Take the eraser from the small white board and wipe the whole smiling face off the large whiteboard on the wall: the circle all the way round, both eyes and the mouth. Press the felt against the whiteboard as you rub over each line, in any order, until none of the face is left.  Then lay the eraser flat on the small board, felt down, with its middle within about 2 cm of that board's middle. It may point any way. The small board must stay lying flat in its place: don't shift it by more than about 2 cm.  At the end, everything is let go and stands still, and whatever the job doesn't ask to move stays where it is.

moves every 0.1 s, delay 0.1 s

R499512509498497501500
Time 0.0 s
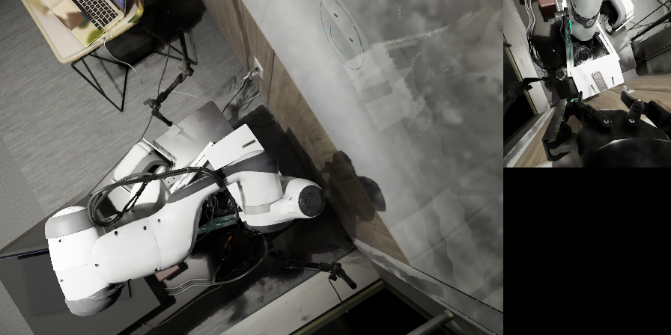C586 R508781255474596509474484595088e414686216

R498524517497494502500
R498532524496491502500
R499539527494489503500
R499542528494487503500
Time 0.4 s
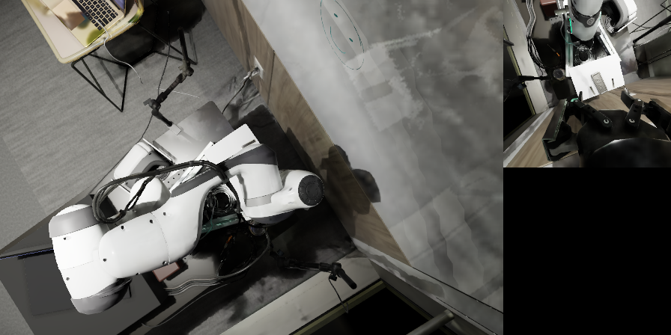C586 R507786259472596505469486594088e418685218

R500544527493487504500
R501534520495489503500
R501535518495489503500
R502536517495487503500
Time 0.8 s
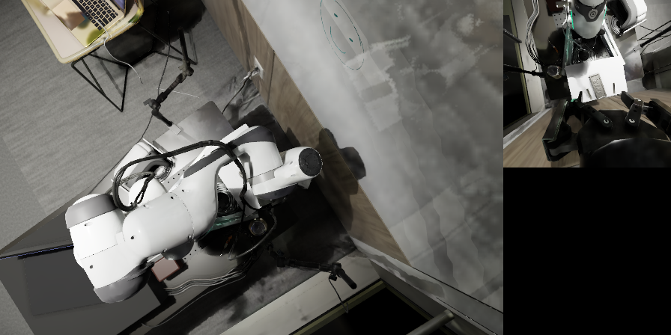C586 R505798266468595495459491591088e428683224

R502539519494486503500
R503532515494488502500
R503535513493488502500
R504537512493487503500
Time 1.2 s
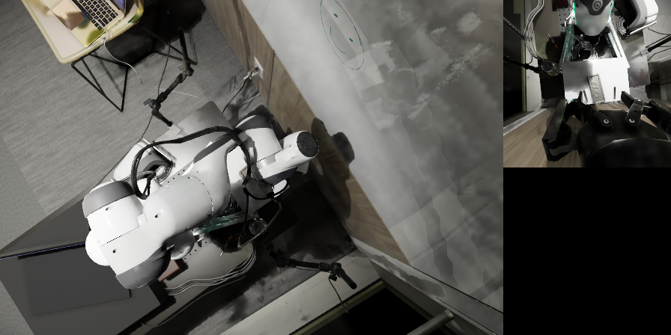C586 R503809272466593487450494586088e437682231

R504539512494486503500
R505535510494488502500
R505531507495490502500
R505526504496491501500
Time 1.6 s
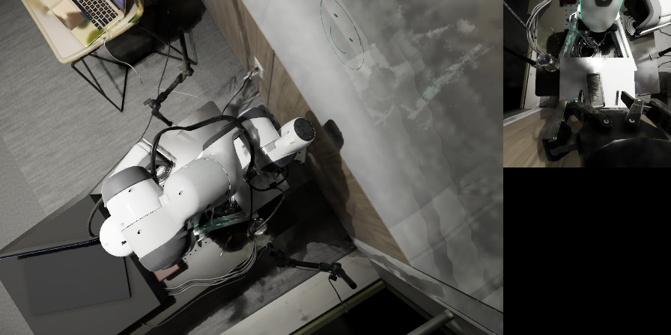C586 R502820275465591478441497580088e446684238

R505522502497493501500
R505518501498494500500
R505514501498494500500
R505511501498495500500
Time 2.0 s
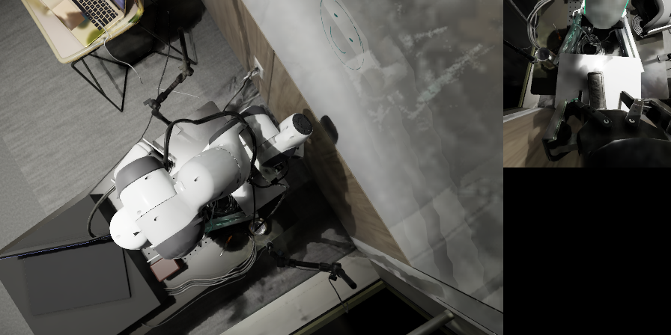C586 R502827275464590473436498577088e452685243

R505510502499495500500
R505510502499495500500
R505510502499495499500
R505508502499496499500
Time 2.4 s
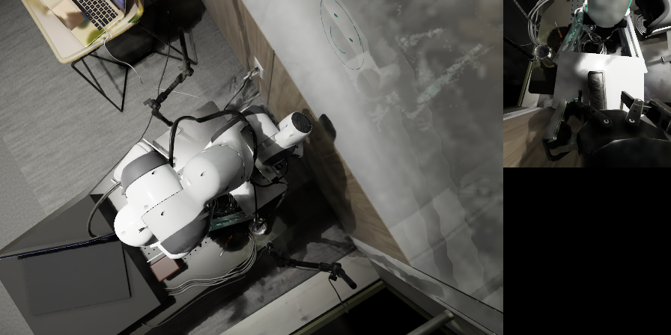C586 R502830275464589471434498575088e454686245

R505505502499497499500
R505503501
R505501501
R505500501
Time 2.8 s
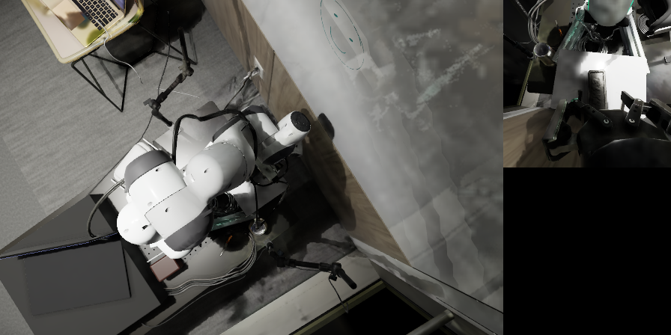C586 R501832275464589470433498575088e456687246

R505500501
R505500501
R504500501
R503500501
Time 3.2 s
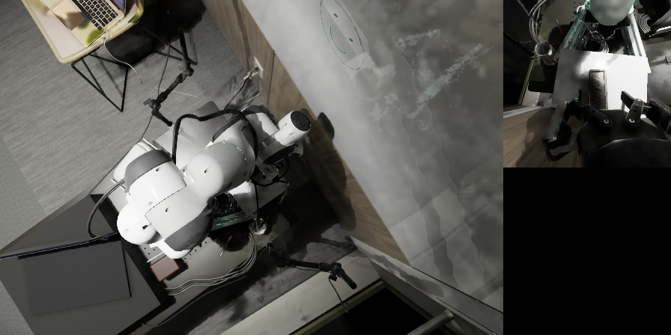C586 R502832275466589470433499574088e456687246

hold
hold
hold
hold
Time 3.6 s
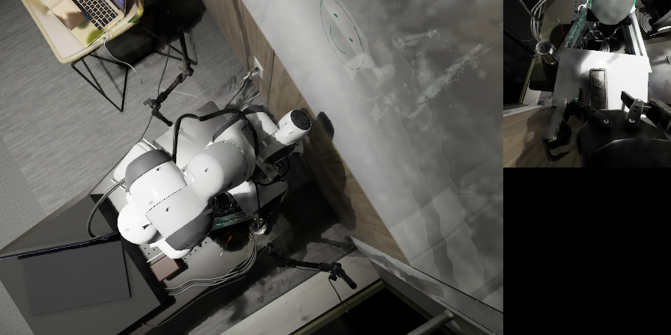C586 R503832275466589469432499573088e456687247

hold
R497510498
R494521497
R493529495
R492533494
R493528495
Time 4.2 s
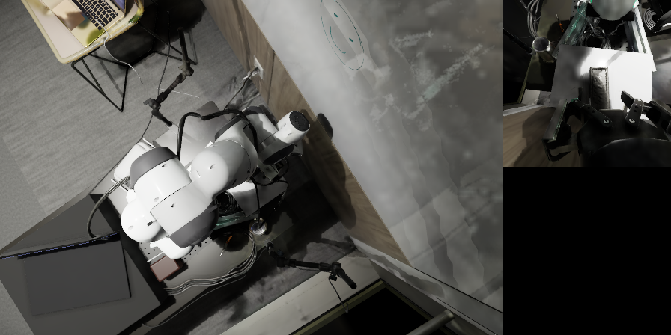C586 R502837275466589469432499573088e459688249

R495522496
R496513497
R497505498
R498501498
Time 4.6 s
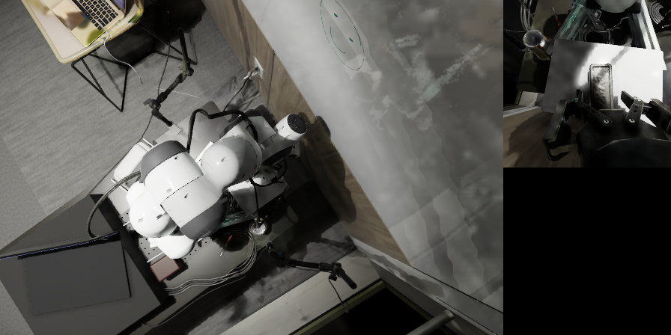C586 R501844274466589469432499573088e463691252

R499499499
R499499499500500500460
R498499499500500500460
R498498498500500500460
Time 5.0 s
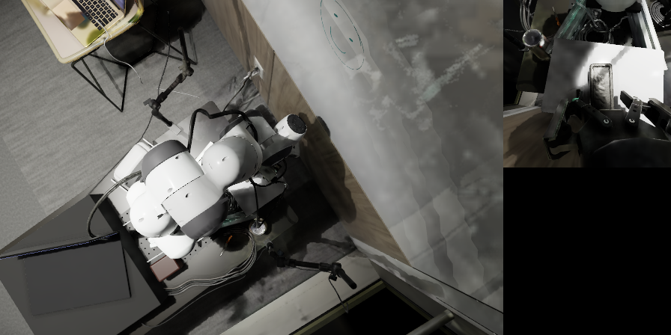C586 R501844274466589469432499573081e463691252

R498499498500500500460
R498499498500500500460
R498499499500500500460
R498498499500500500460
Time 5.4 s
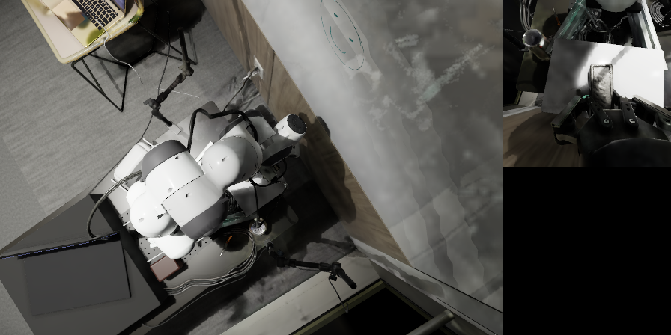C586 R501844274466589469431499573047e463691252

R498498499500500500460
R499498499500500500460
R499498499500500500460
R499498499
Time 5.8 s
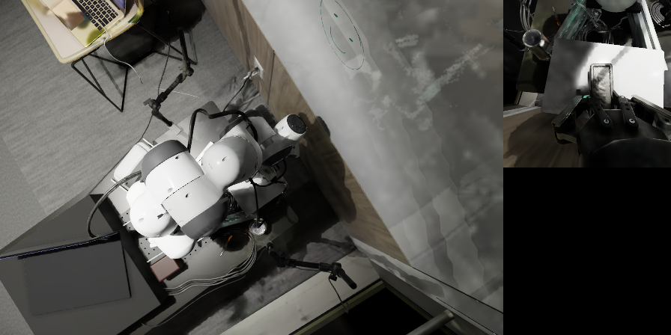C586 R501844274466589469431499573045e463691252

R499498499
hold
hold
R501482501
R501466503
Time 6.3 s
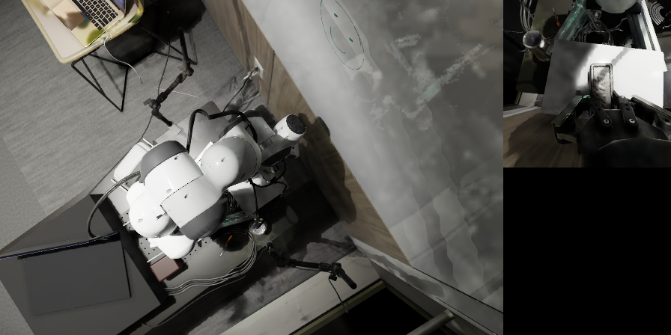C586 R501843274466589469431499573045e461690250

R501444507501500498490
R502429512503501495490
R502420517506501491490
R501417520509502488490
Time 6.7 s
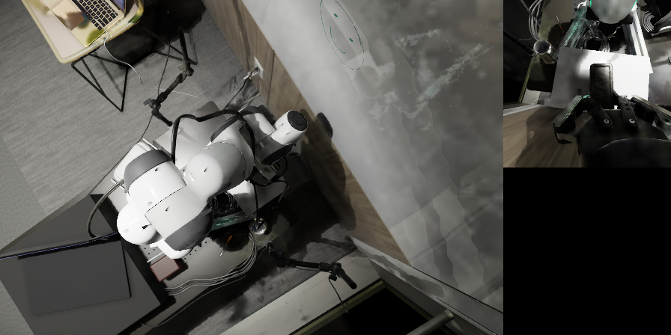C586 R502830276468590470431500573045e453686245

R497418522512502485490
R494421523513503484490
R492423525514503484490
R491424527515504484490
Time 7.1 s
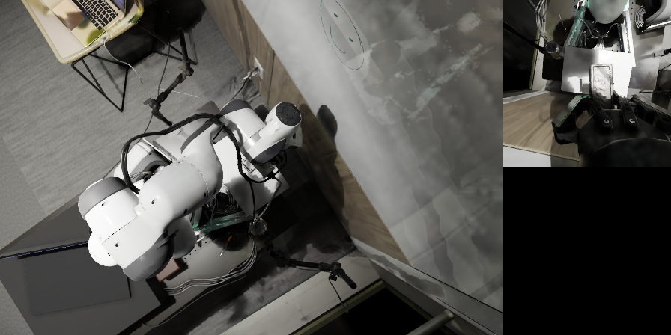C586 R505806282483597480432504573045e434683231

R490425529516504484490
R490426530516504484490
R490427531516503484490
R490427531516503485490
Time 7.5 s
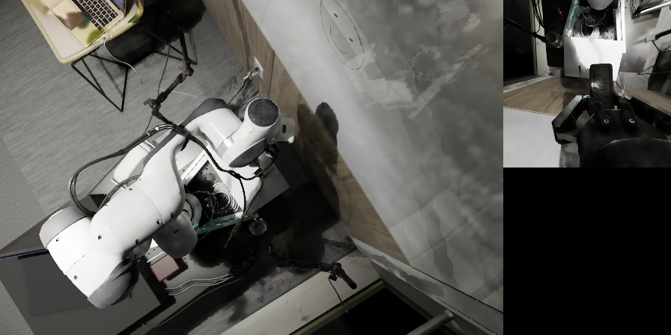C586 R505783290503600494435506576045e416686217

R490428532517502485490
R492427534517502485490
R494426536517502485490
R496425538517502485490
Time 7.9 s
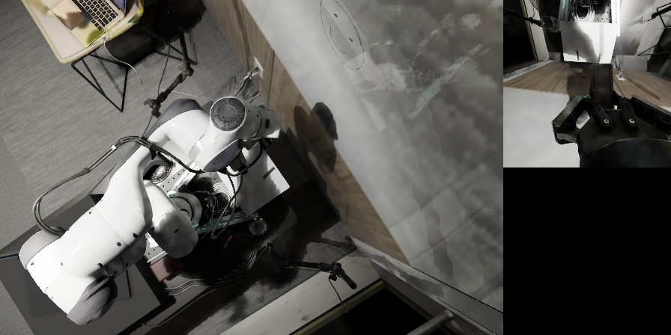C586 R503762297522597508438507578045e403692207

R496425539517501485490
R496425539517501485490
R496425539516501485490
R496425539516501485490
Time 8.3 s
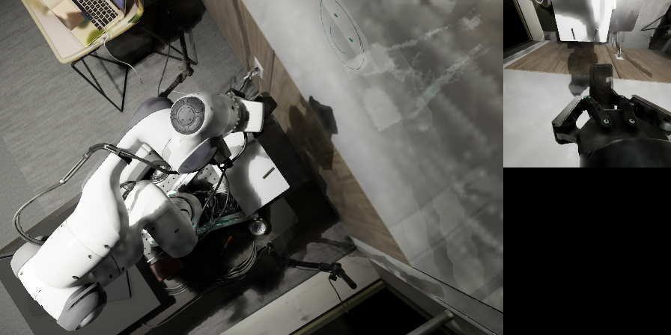C586 R502740306540589522441507580045e396697202

R497425538515501485490
R499425536515501484490
R502424535514502484490
R504424533514502483490
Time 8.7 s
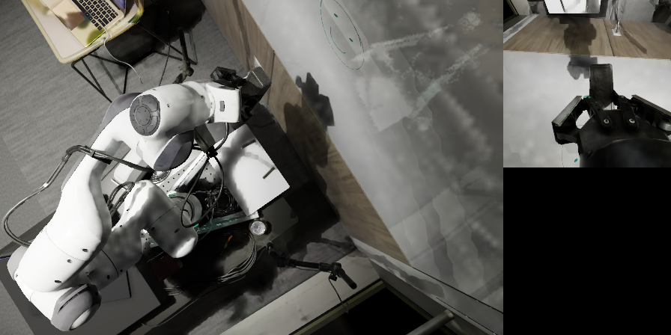C586 R499718315555576536442504581045e392700201

R504423533513503483490
R504423533513503483490
R504422532512503484490
R504422532512502485490
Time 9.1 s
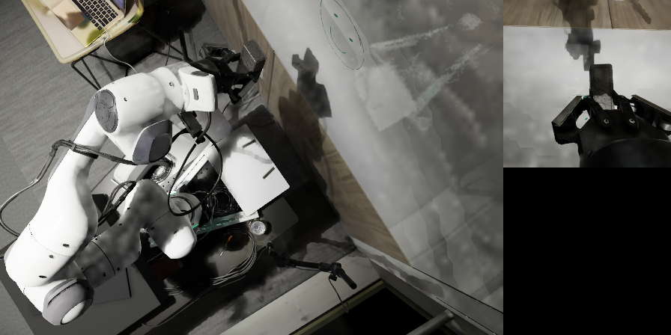C586 R498695324568558544444502583045e388701204

R504426531510502488490
R505429531508502491490
R508450526505501496490
R511469521
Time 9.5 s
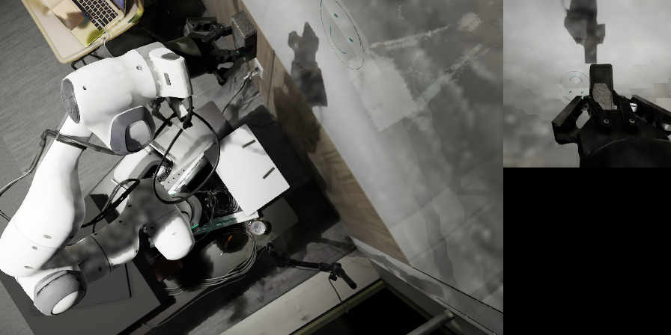C586 R495675329577543548446502584045e385701209

R514485516
R514492513
R513494512
R511494511
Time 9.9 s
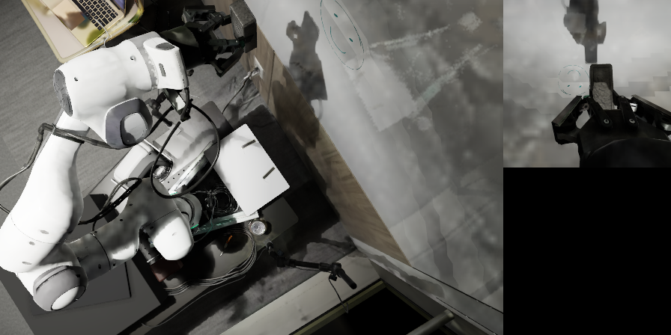C586 R495671331577541548446501584045e386700212

R510495509
R507497507
R504499504
hold
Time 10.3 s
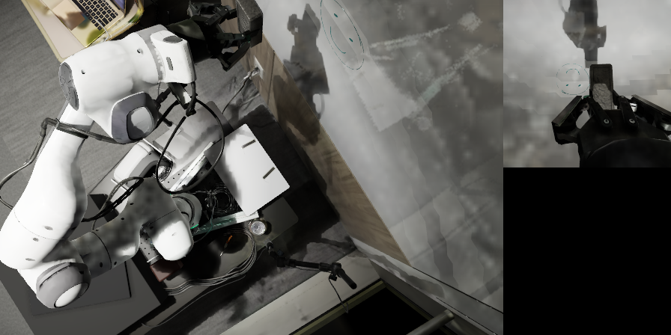C586 R498669334576542549446500584045e389697214

R498500499
R497501498
R497501497
R498501497
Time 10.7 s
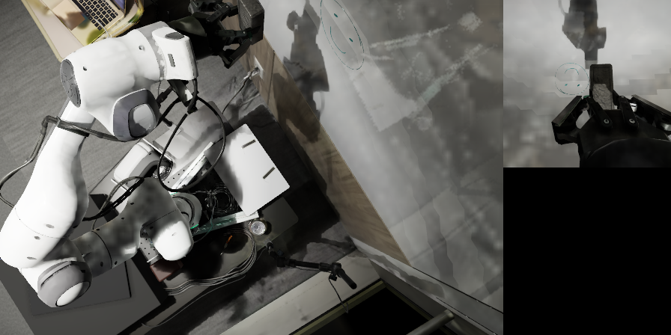C586 R498669335576543549446500584045e390697215

R499501496
R499501496
R499502496
R499502497
R500502498
R501502498
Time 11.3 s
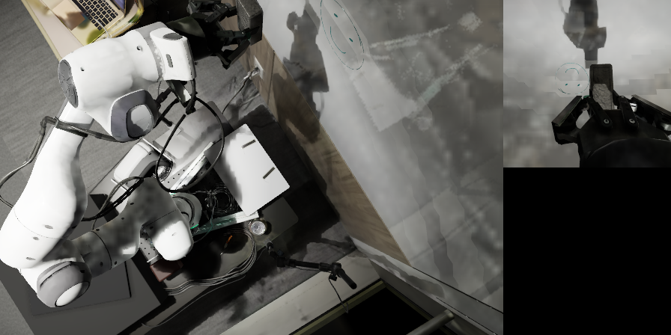C586 R498669334576542549446500584045e389697215

R501502499
R501502499
hold
hold
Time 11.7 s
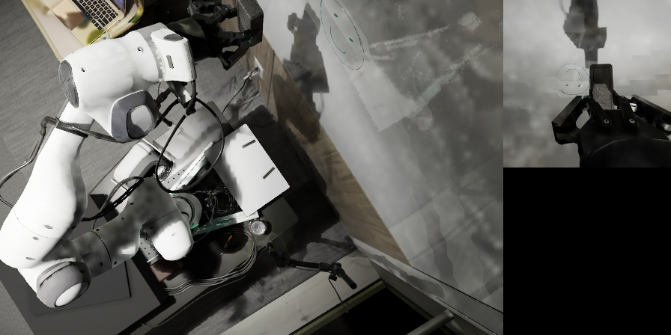C586 R498669334576543548447500585045e389697214

hold
hold
R514503505
R528507509
R540510514
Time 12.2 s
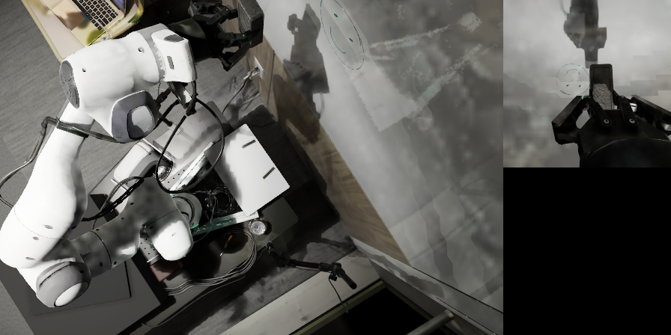C586 R499670334577543548447500585045e389697215

R539509516500499499490
R542508520
R543507522500499498490
R545505524
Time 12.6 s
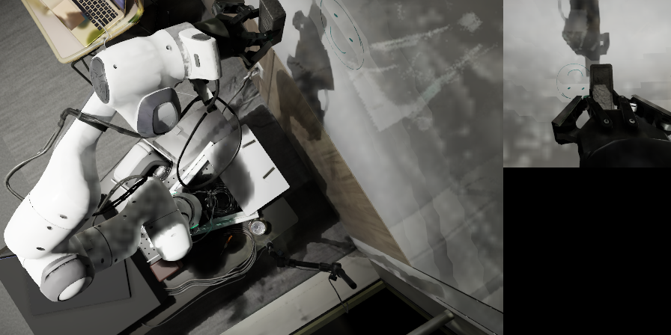C586 R510674336577542547448500586045e393694219

R535502522
R535500525
R537498528
R533496526
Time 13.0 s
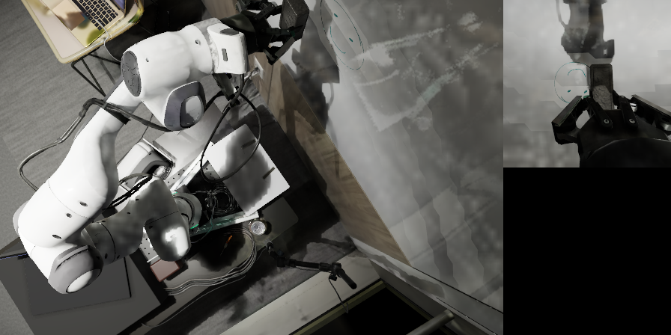C586 R522677340578542546449501586045e400690225

R534496527
R534496528
R529495527
R525494525
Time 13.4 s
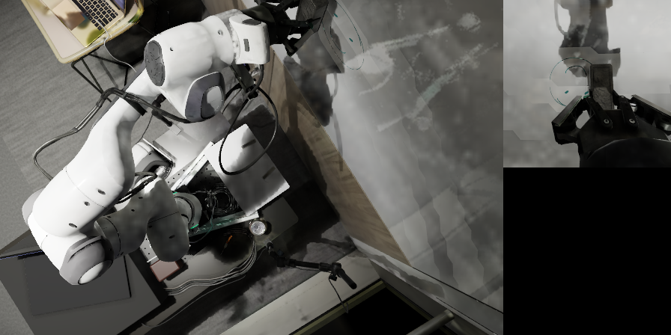C586 R530677344578542546449501586045e406687229

R517493521
R510493517
R511493504
R515493493
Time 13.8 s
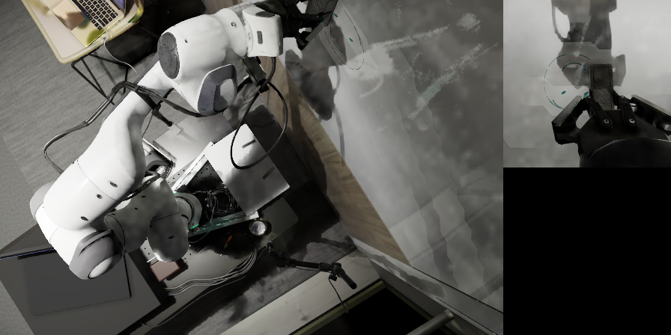C586 R534678346578542546448501586045e410686232

R522493482
R528494472
R532497465
R535499462
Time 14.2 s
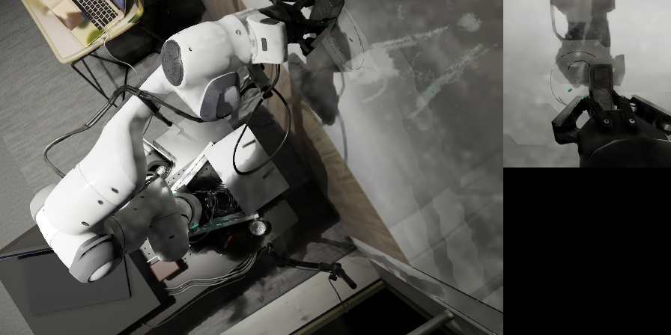C586 R537676342578542546449501586045e410686230

R535502462
R535503463
R534505464
R534506465
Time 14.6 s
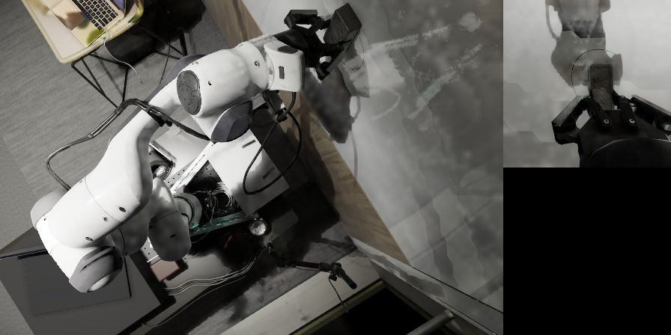C586 R544675329578541546449501586045e411686226

R531511470
R529516474
R523527484
R519537491
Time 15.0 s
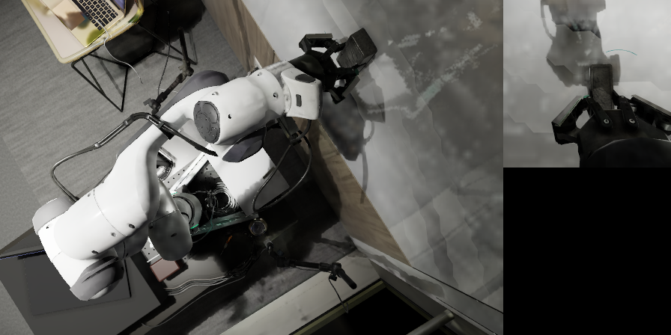C586 R551676319579541546449501586045e411686222

R513545500
R508550507
R502547517500497501490
R498542524500497501490
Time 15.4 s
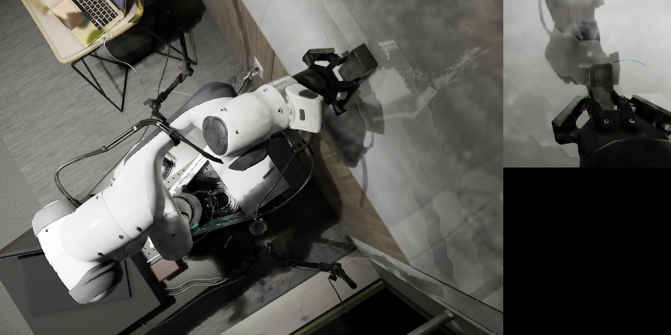C586 R553684316579540546449500586045e411686221

R491532535
R487524543
R483516548
R482511551
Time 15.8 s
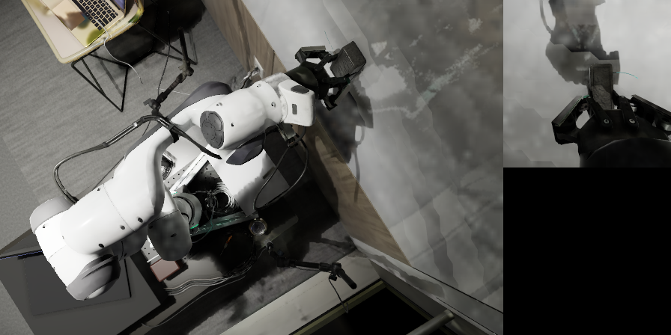C586 R549692323578541547449500586045e409686224

R481507552
R482504552
R482501551
R483498550
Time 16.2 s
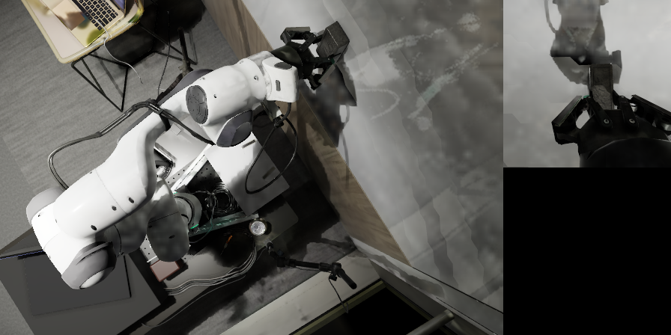C586 R542694333578541547448500586045e407687228

R484497550
R484496549
R477492536
R470487522
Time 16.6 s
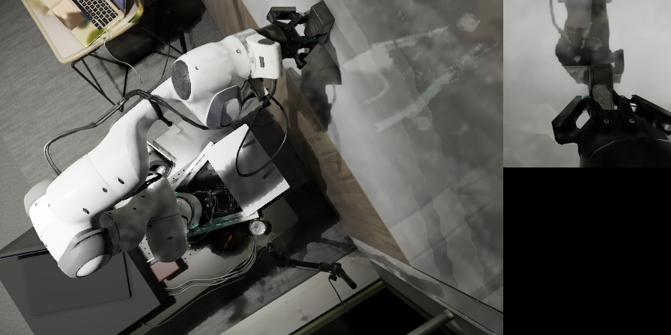C586 R535695345578540547448501585045e405687233

R471486510
R461474500
R451465495
R445453492
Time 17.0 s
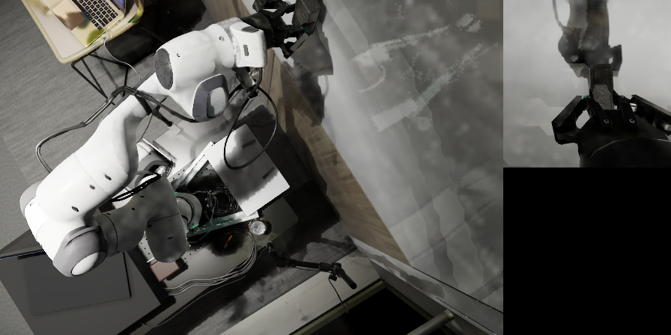C586 R527691348578540548447501585045e401689232

R443447490
R446444489
R450444491
R466462495500498503490
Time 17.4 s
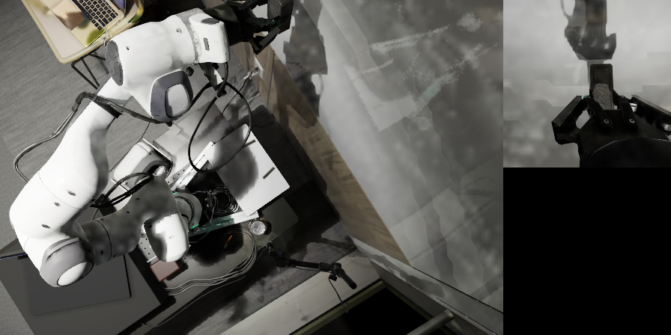C586 R509673343580539546449501586045e393693226

R481479500500498503490
R493494504499497503490
R499500506499497503490
R500501507499497503490
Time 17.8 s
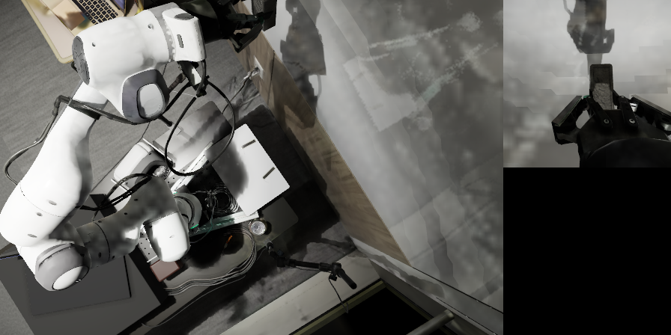C586 R505667341580538546450501587045e391694224

R499500507499497503490
R499499507499497503490
R499498506499497502490
R499498504
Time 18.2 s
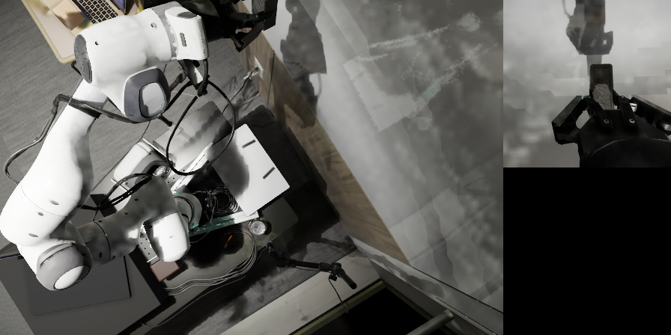C586 R505668342579540547449501586045e392694224

R499499502
hold
hold
hold
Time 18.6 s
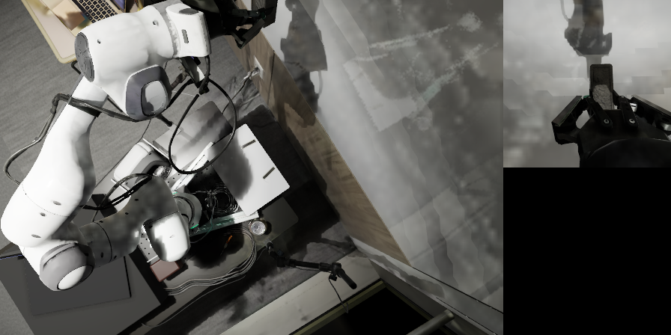C586 R505667343577541548447500585045e393693224

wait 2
R499514493499500502490
R498529487498500504490
R498541482497500505490
R497535483498501504490
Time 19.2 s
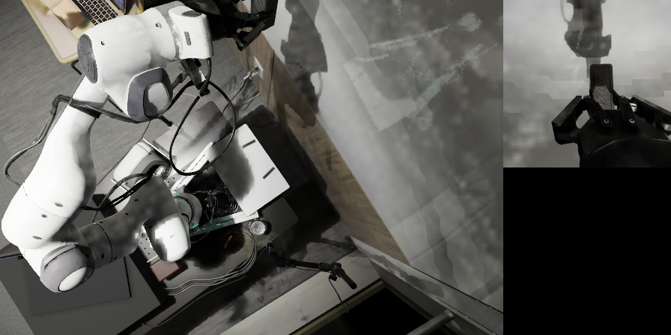C586 R505671343576544548447500585045e393693223

R496537479496501505490
R495539477495501507490
R494544474494501510490
R495537478495501508490
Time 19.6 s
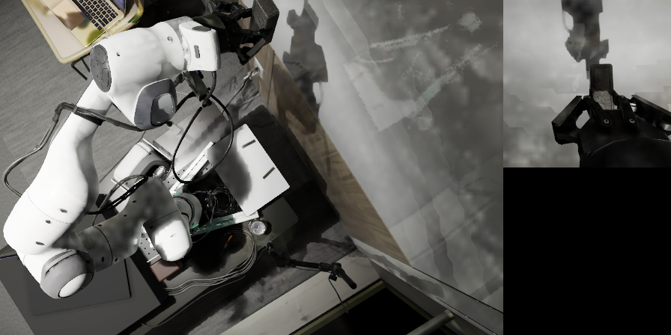C586 R505682338572552545447500585045e393694219

R495538478495501509490
R495541477494501509490
R495545475493500511490
R496537479494500509490
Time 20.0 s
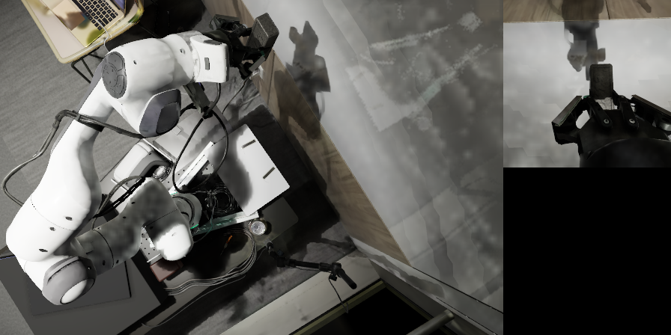C586 R504694333566563541447500585045e393694216

R496537478494500509490
R495539477494501510490
R495544475493501511490
R496536479495501508490
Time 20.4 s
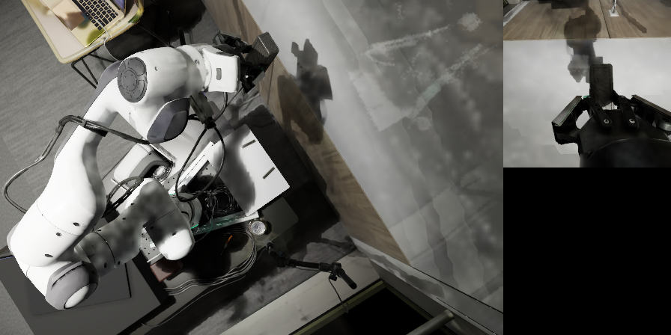C586 R503705328558573536447500585045e394694214

R496537478495501509490
R495539477494501510490
R495543474494501511490
R496535479495501509490
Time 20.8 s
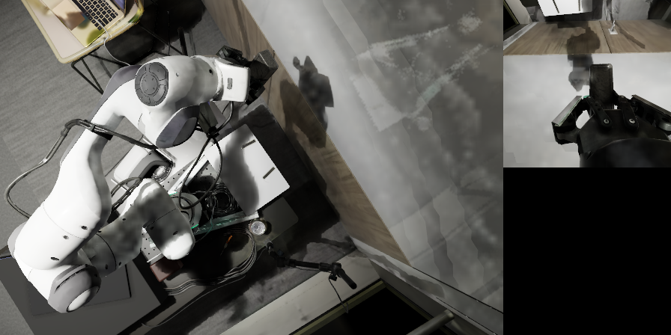C586 R502717322549582530447501585045e395694212

R497536479495501509490
R496539478494501510490
R496543477493501511490
R498536481495501509490
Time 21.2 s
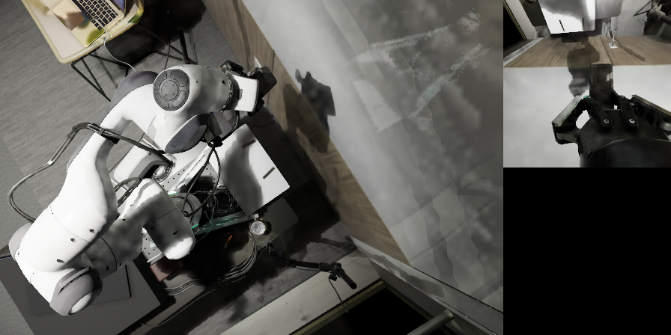C586 R501727316540589524447501585045e396694211

R499537481495501510490
R498539480494501511490
R497544478493501512490
R498536482495501509490
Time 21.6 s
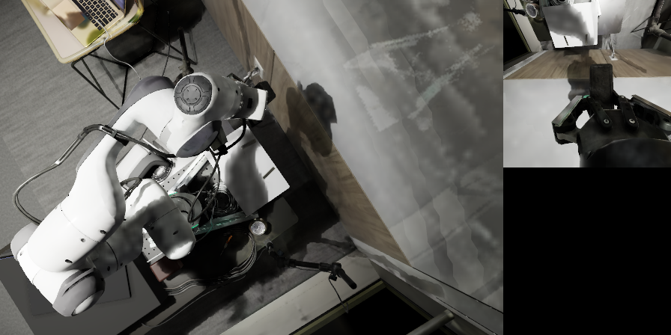C586 R500740309528595517447500585045e398693211

R499537482494501510490
R498539480494501511490
R497543478493501512490
R498536482495501509490
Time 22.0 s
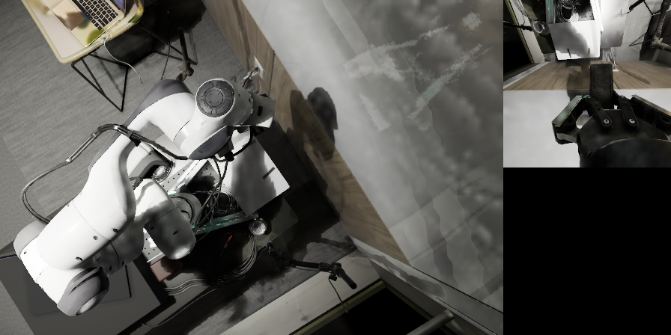C586 R499749304518598511446500584045e401691212

R498537482494501510490
R497539481493502510490
R497543478493502512490
R499536482494502509490
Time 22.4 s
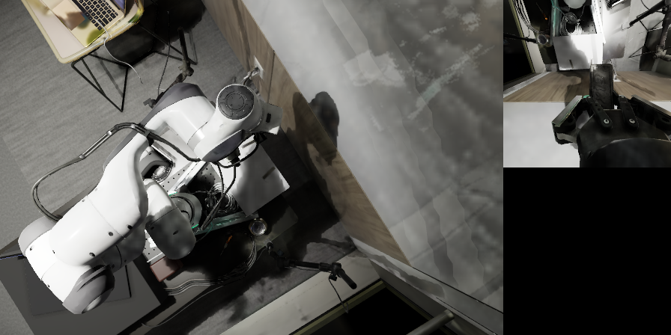C586 R498760299507600504446500584045e404689214

R500537481494502510490
R499539479493502510490
R498543476492502512490
R500536479493502509490
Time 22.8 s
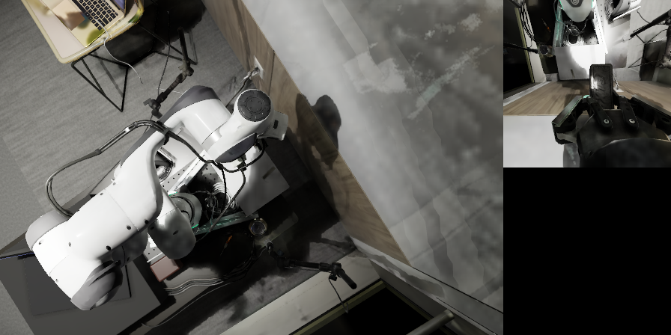C586 R496771294495600498446499584045e410687217

R501537479493502510490
R501539478492502510490
R501543475491502511490
R502537479492502509490
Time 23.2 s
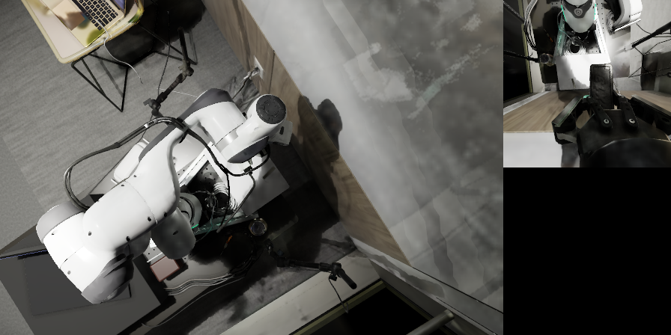C586 R495782289483598491446498584045e416685221

R502539478492502509490
R502540478491501509490
R502544476490501510490
R503537478491501507490
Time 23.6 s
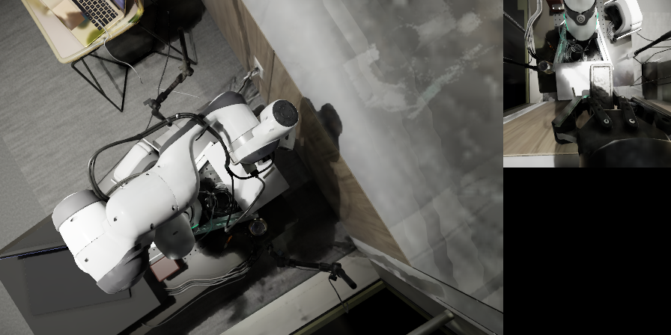C586 R494794285471595485447497584045e425683227

R505540478492501506490
R506542478493500504490
R507546478493500503490
R507540480494500502490
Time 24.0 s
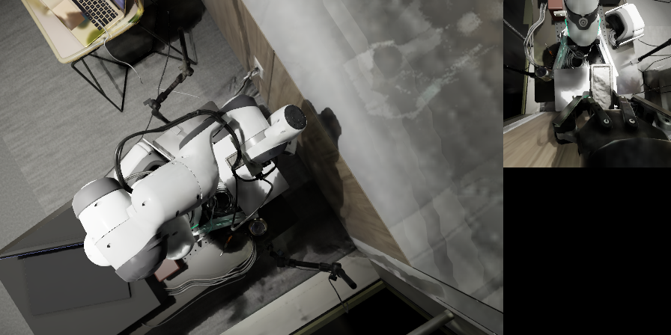C586 R492805281462590480447496585045e434682233

R506542481495500500490
R507544482496500498490
R506549481497500496490
R505540482497500496490
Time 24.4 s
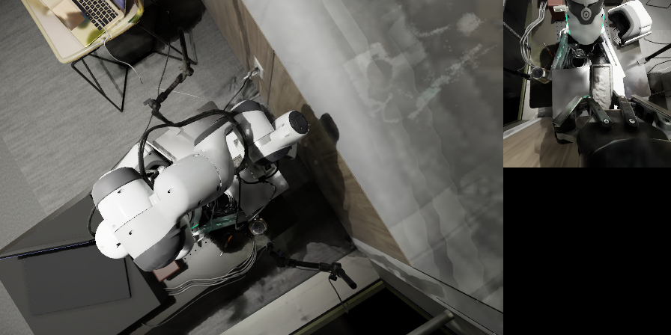C586 R493817278458588478448497585045e443683238

R504542483498499496490
R505543484498499496490
R505542485498499496490
R505543486498500497490
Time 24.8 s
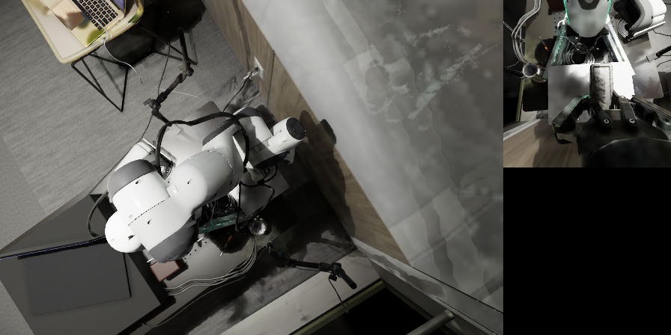C586 R492828275459588477448497585045e449685242

R505543487498500497490
R505537489498499497490
R505531490498499497490
R505520491498499497490
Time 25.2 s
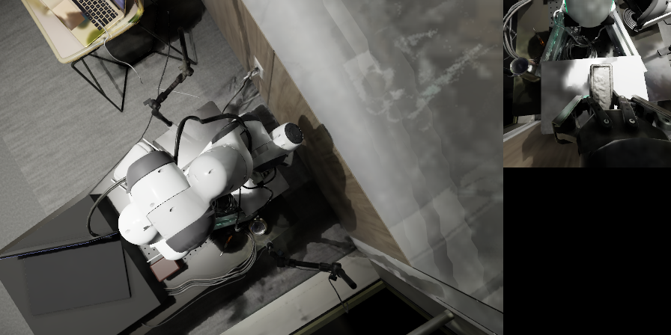C586 R492840274458588477448497585045e457687246

R506511492498499497490
R507505493499499496490
R508502494499499496490
R508501494499499496490
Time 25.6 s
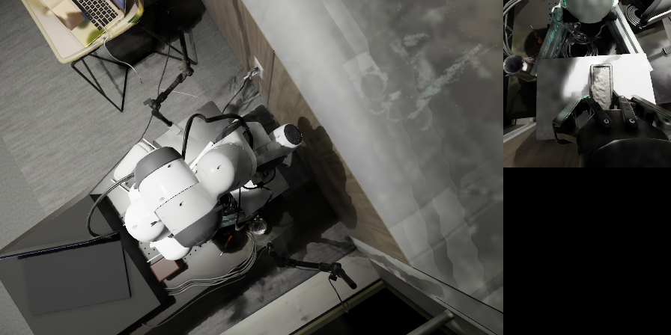C586 R492843273458588477448498585045e460689248

R507501493499499496490
R506501494499500497540
R503500495499501498540
R500498497499501498540
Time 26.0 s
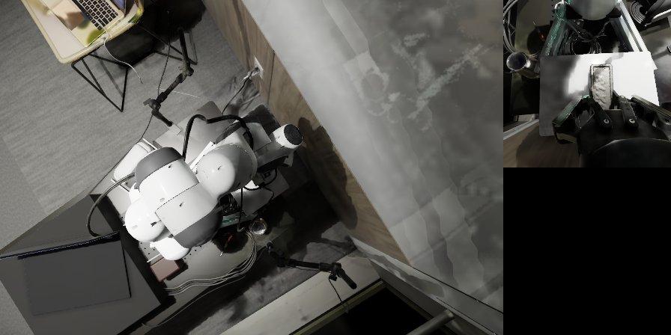C586 R494843272460589476446499584049e460689248

R498496499499501499535
R502479503499501499527
R506462506499501499518
R512439509499500500509
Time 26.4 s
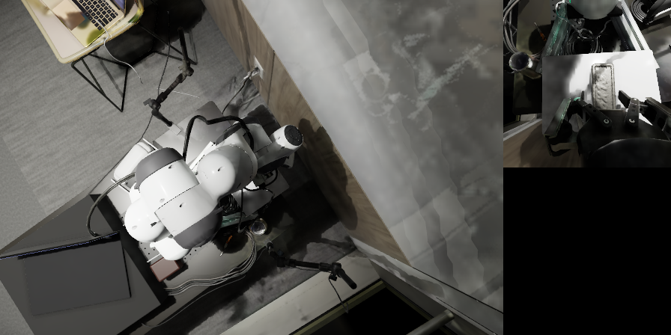C586 R495843272461589476447500585084e459688247

R515422512
R511436510
R504457506
R496479502
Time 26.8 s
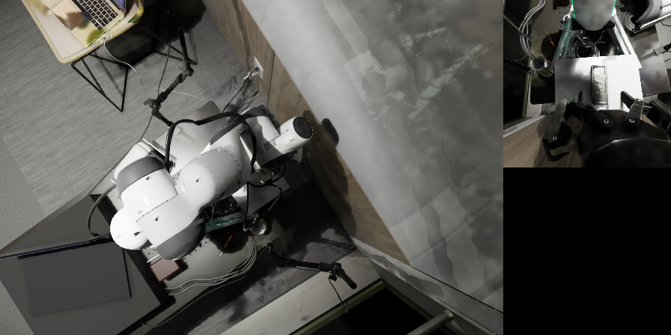C586 R500826275462589476447500585089e452685242

R493492500
R493496500
R493497501
R494497502
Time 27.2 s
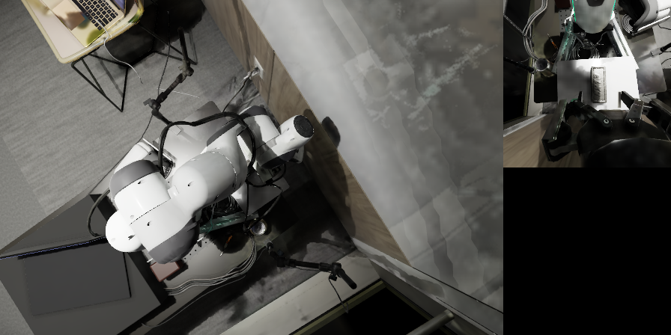C586 R500823275462589476447501585089e449684241

R496497502
R498498503
R499498503
R500498503
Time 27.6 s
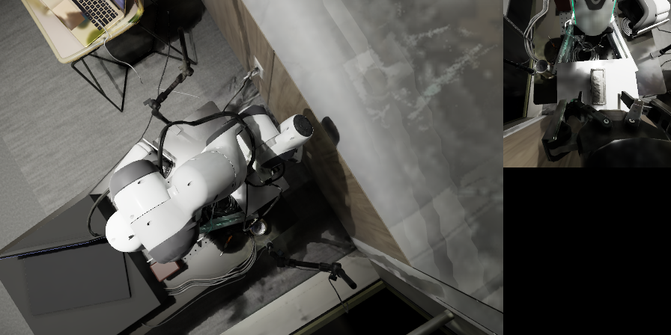C586 R499823275461589475447501585089e449684241

R500498502
R500498502
R500498502
hold
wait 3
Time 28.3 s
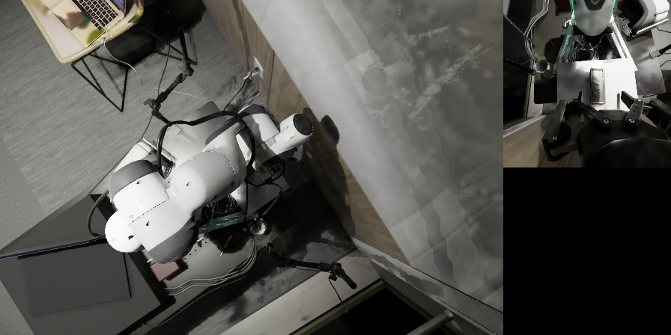C586 R499822275461589475447501585089e449684241

hold
hold
hold
hold
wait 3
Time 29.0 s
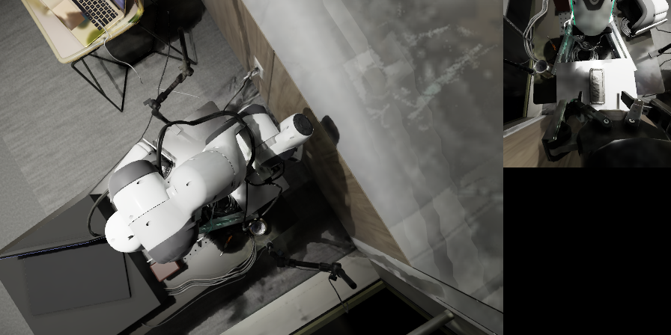C586 R499822275461589475447501585089e449684241

hold
hold
hold
hold
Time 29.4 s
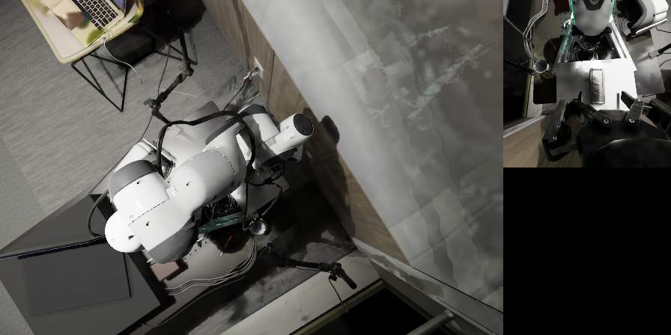C586 R499822275461589475447500585089e449684241

done
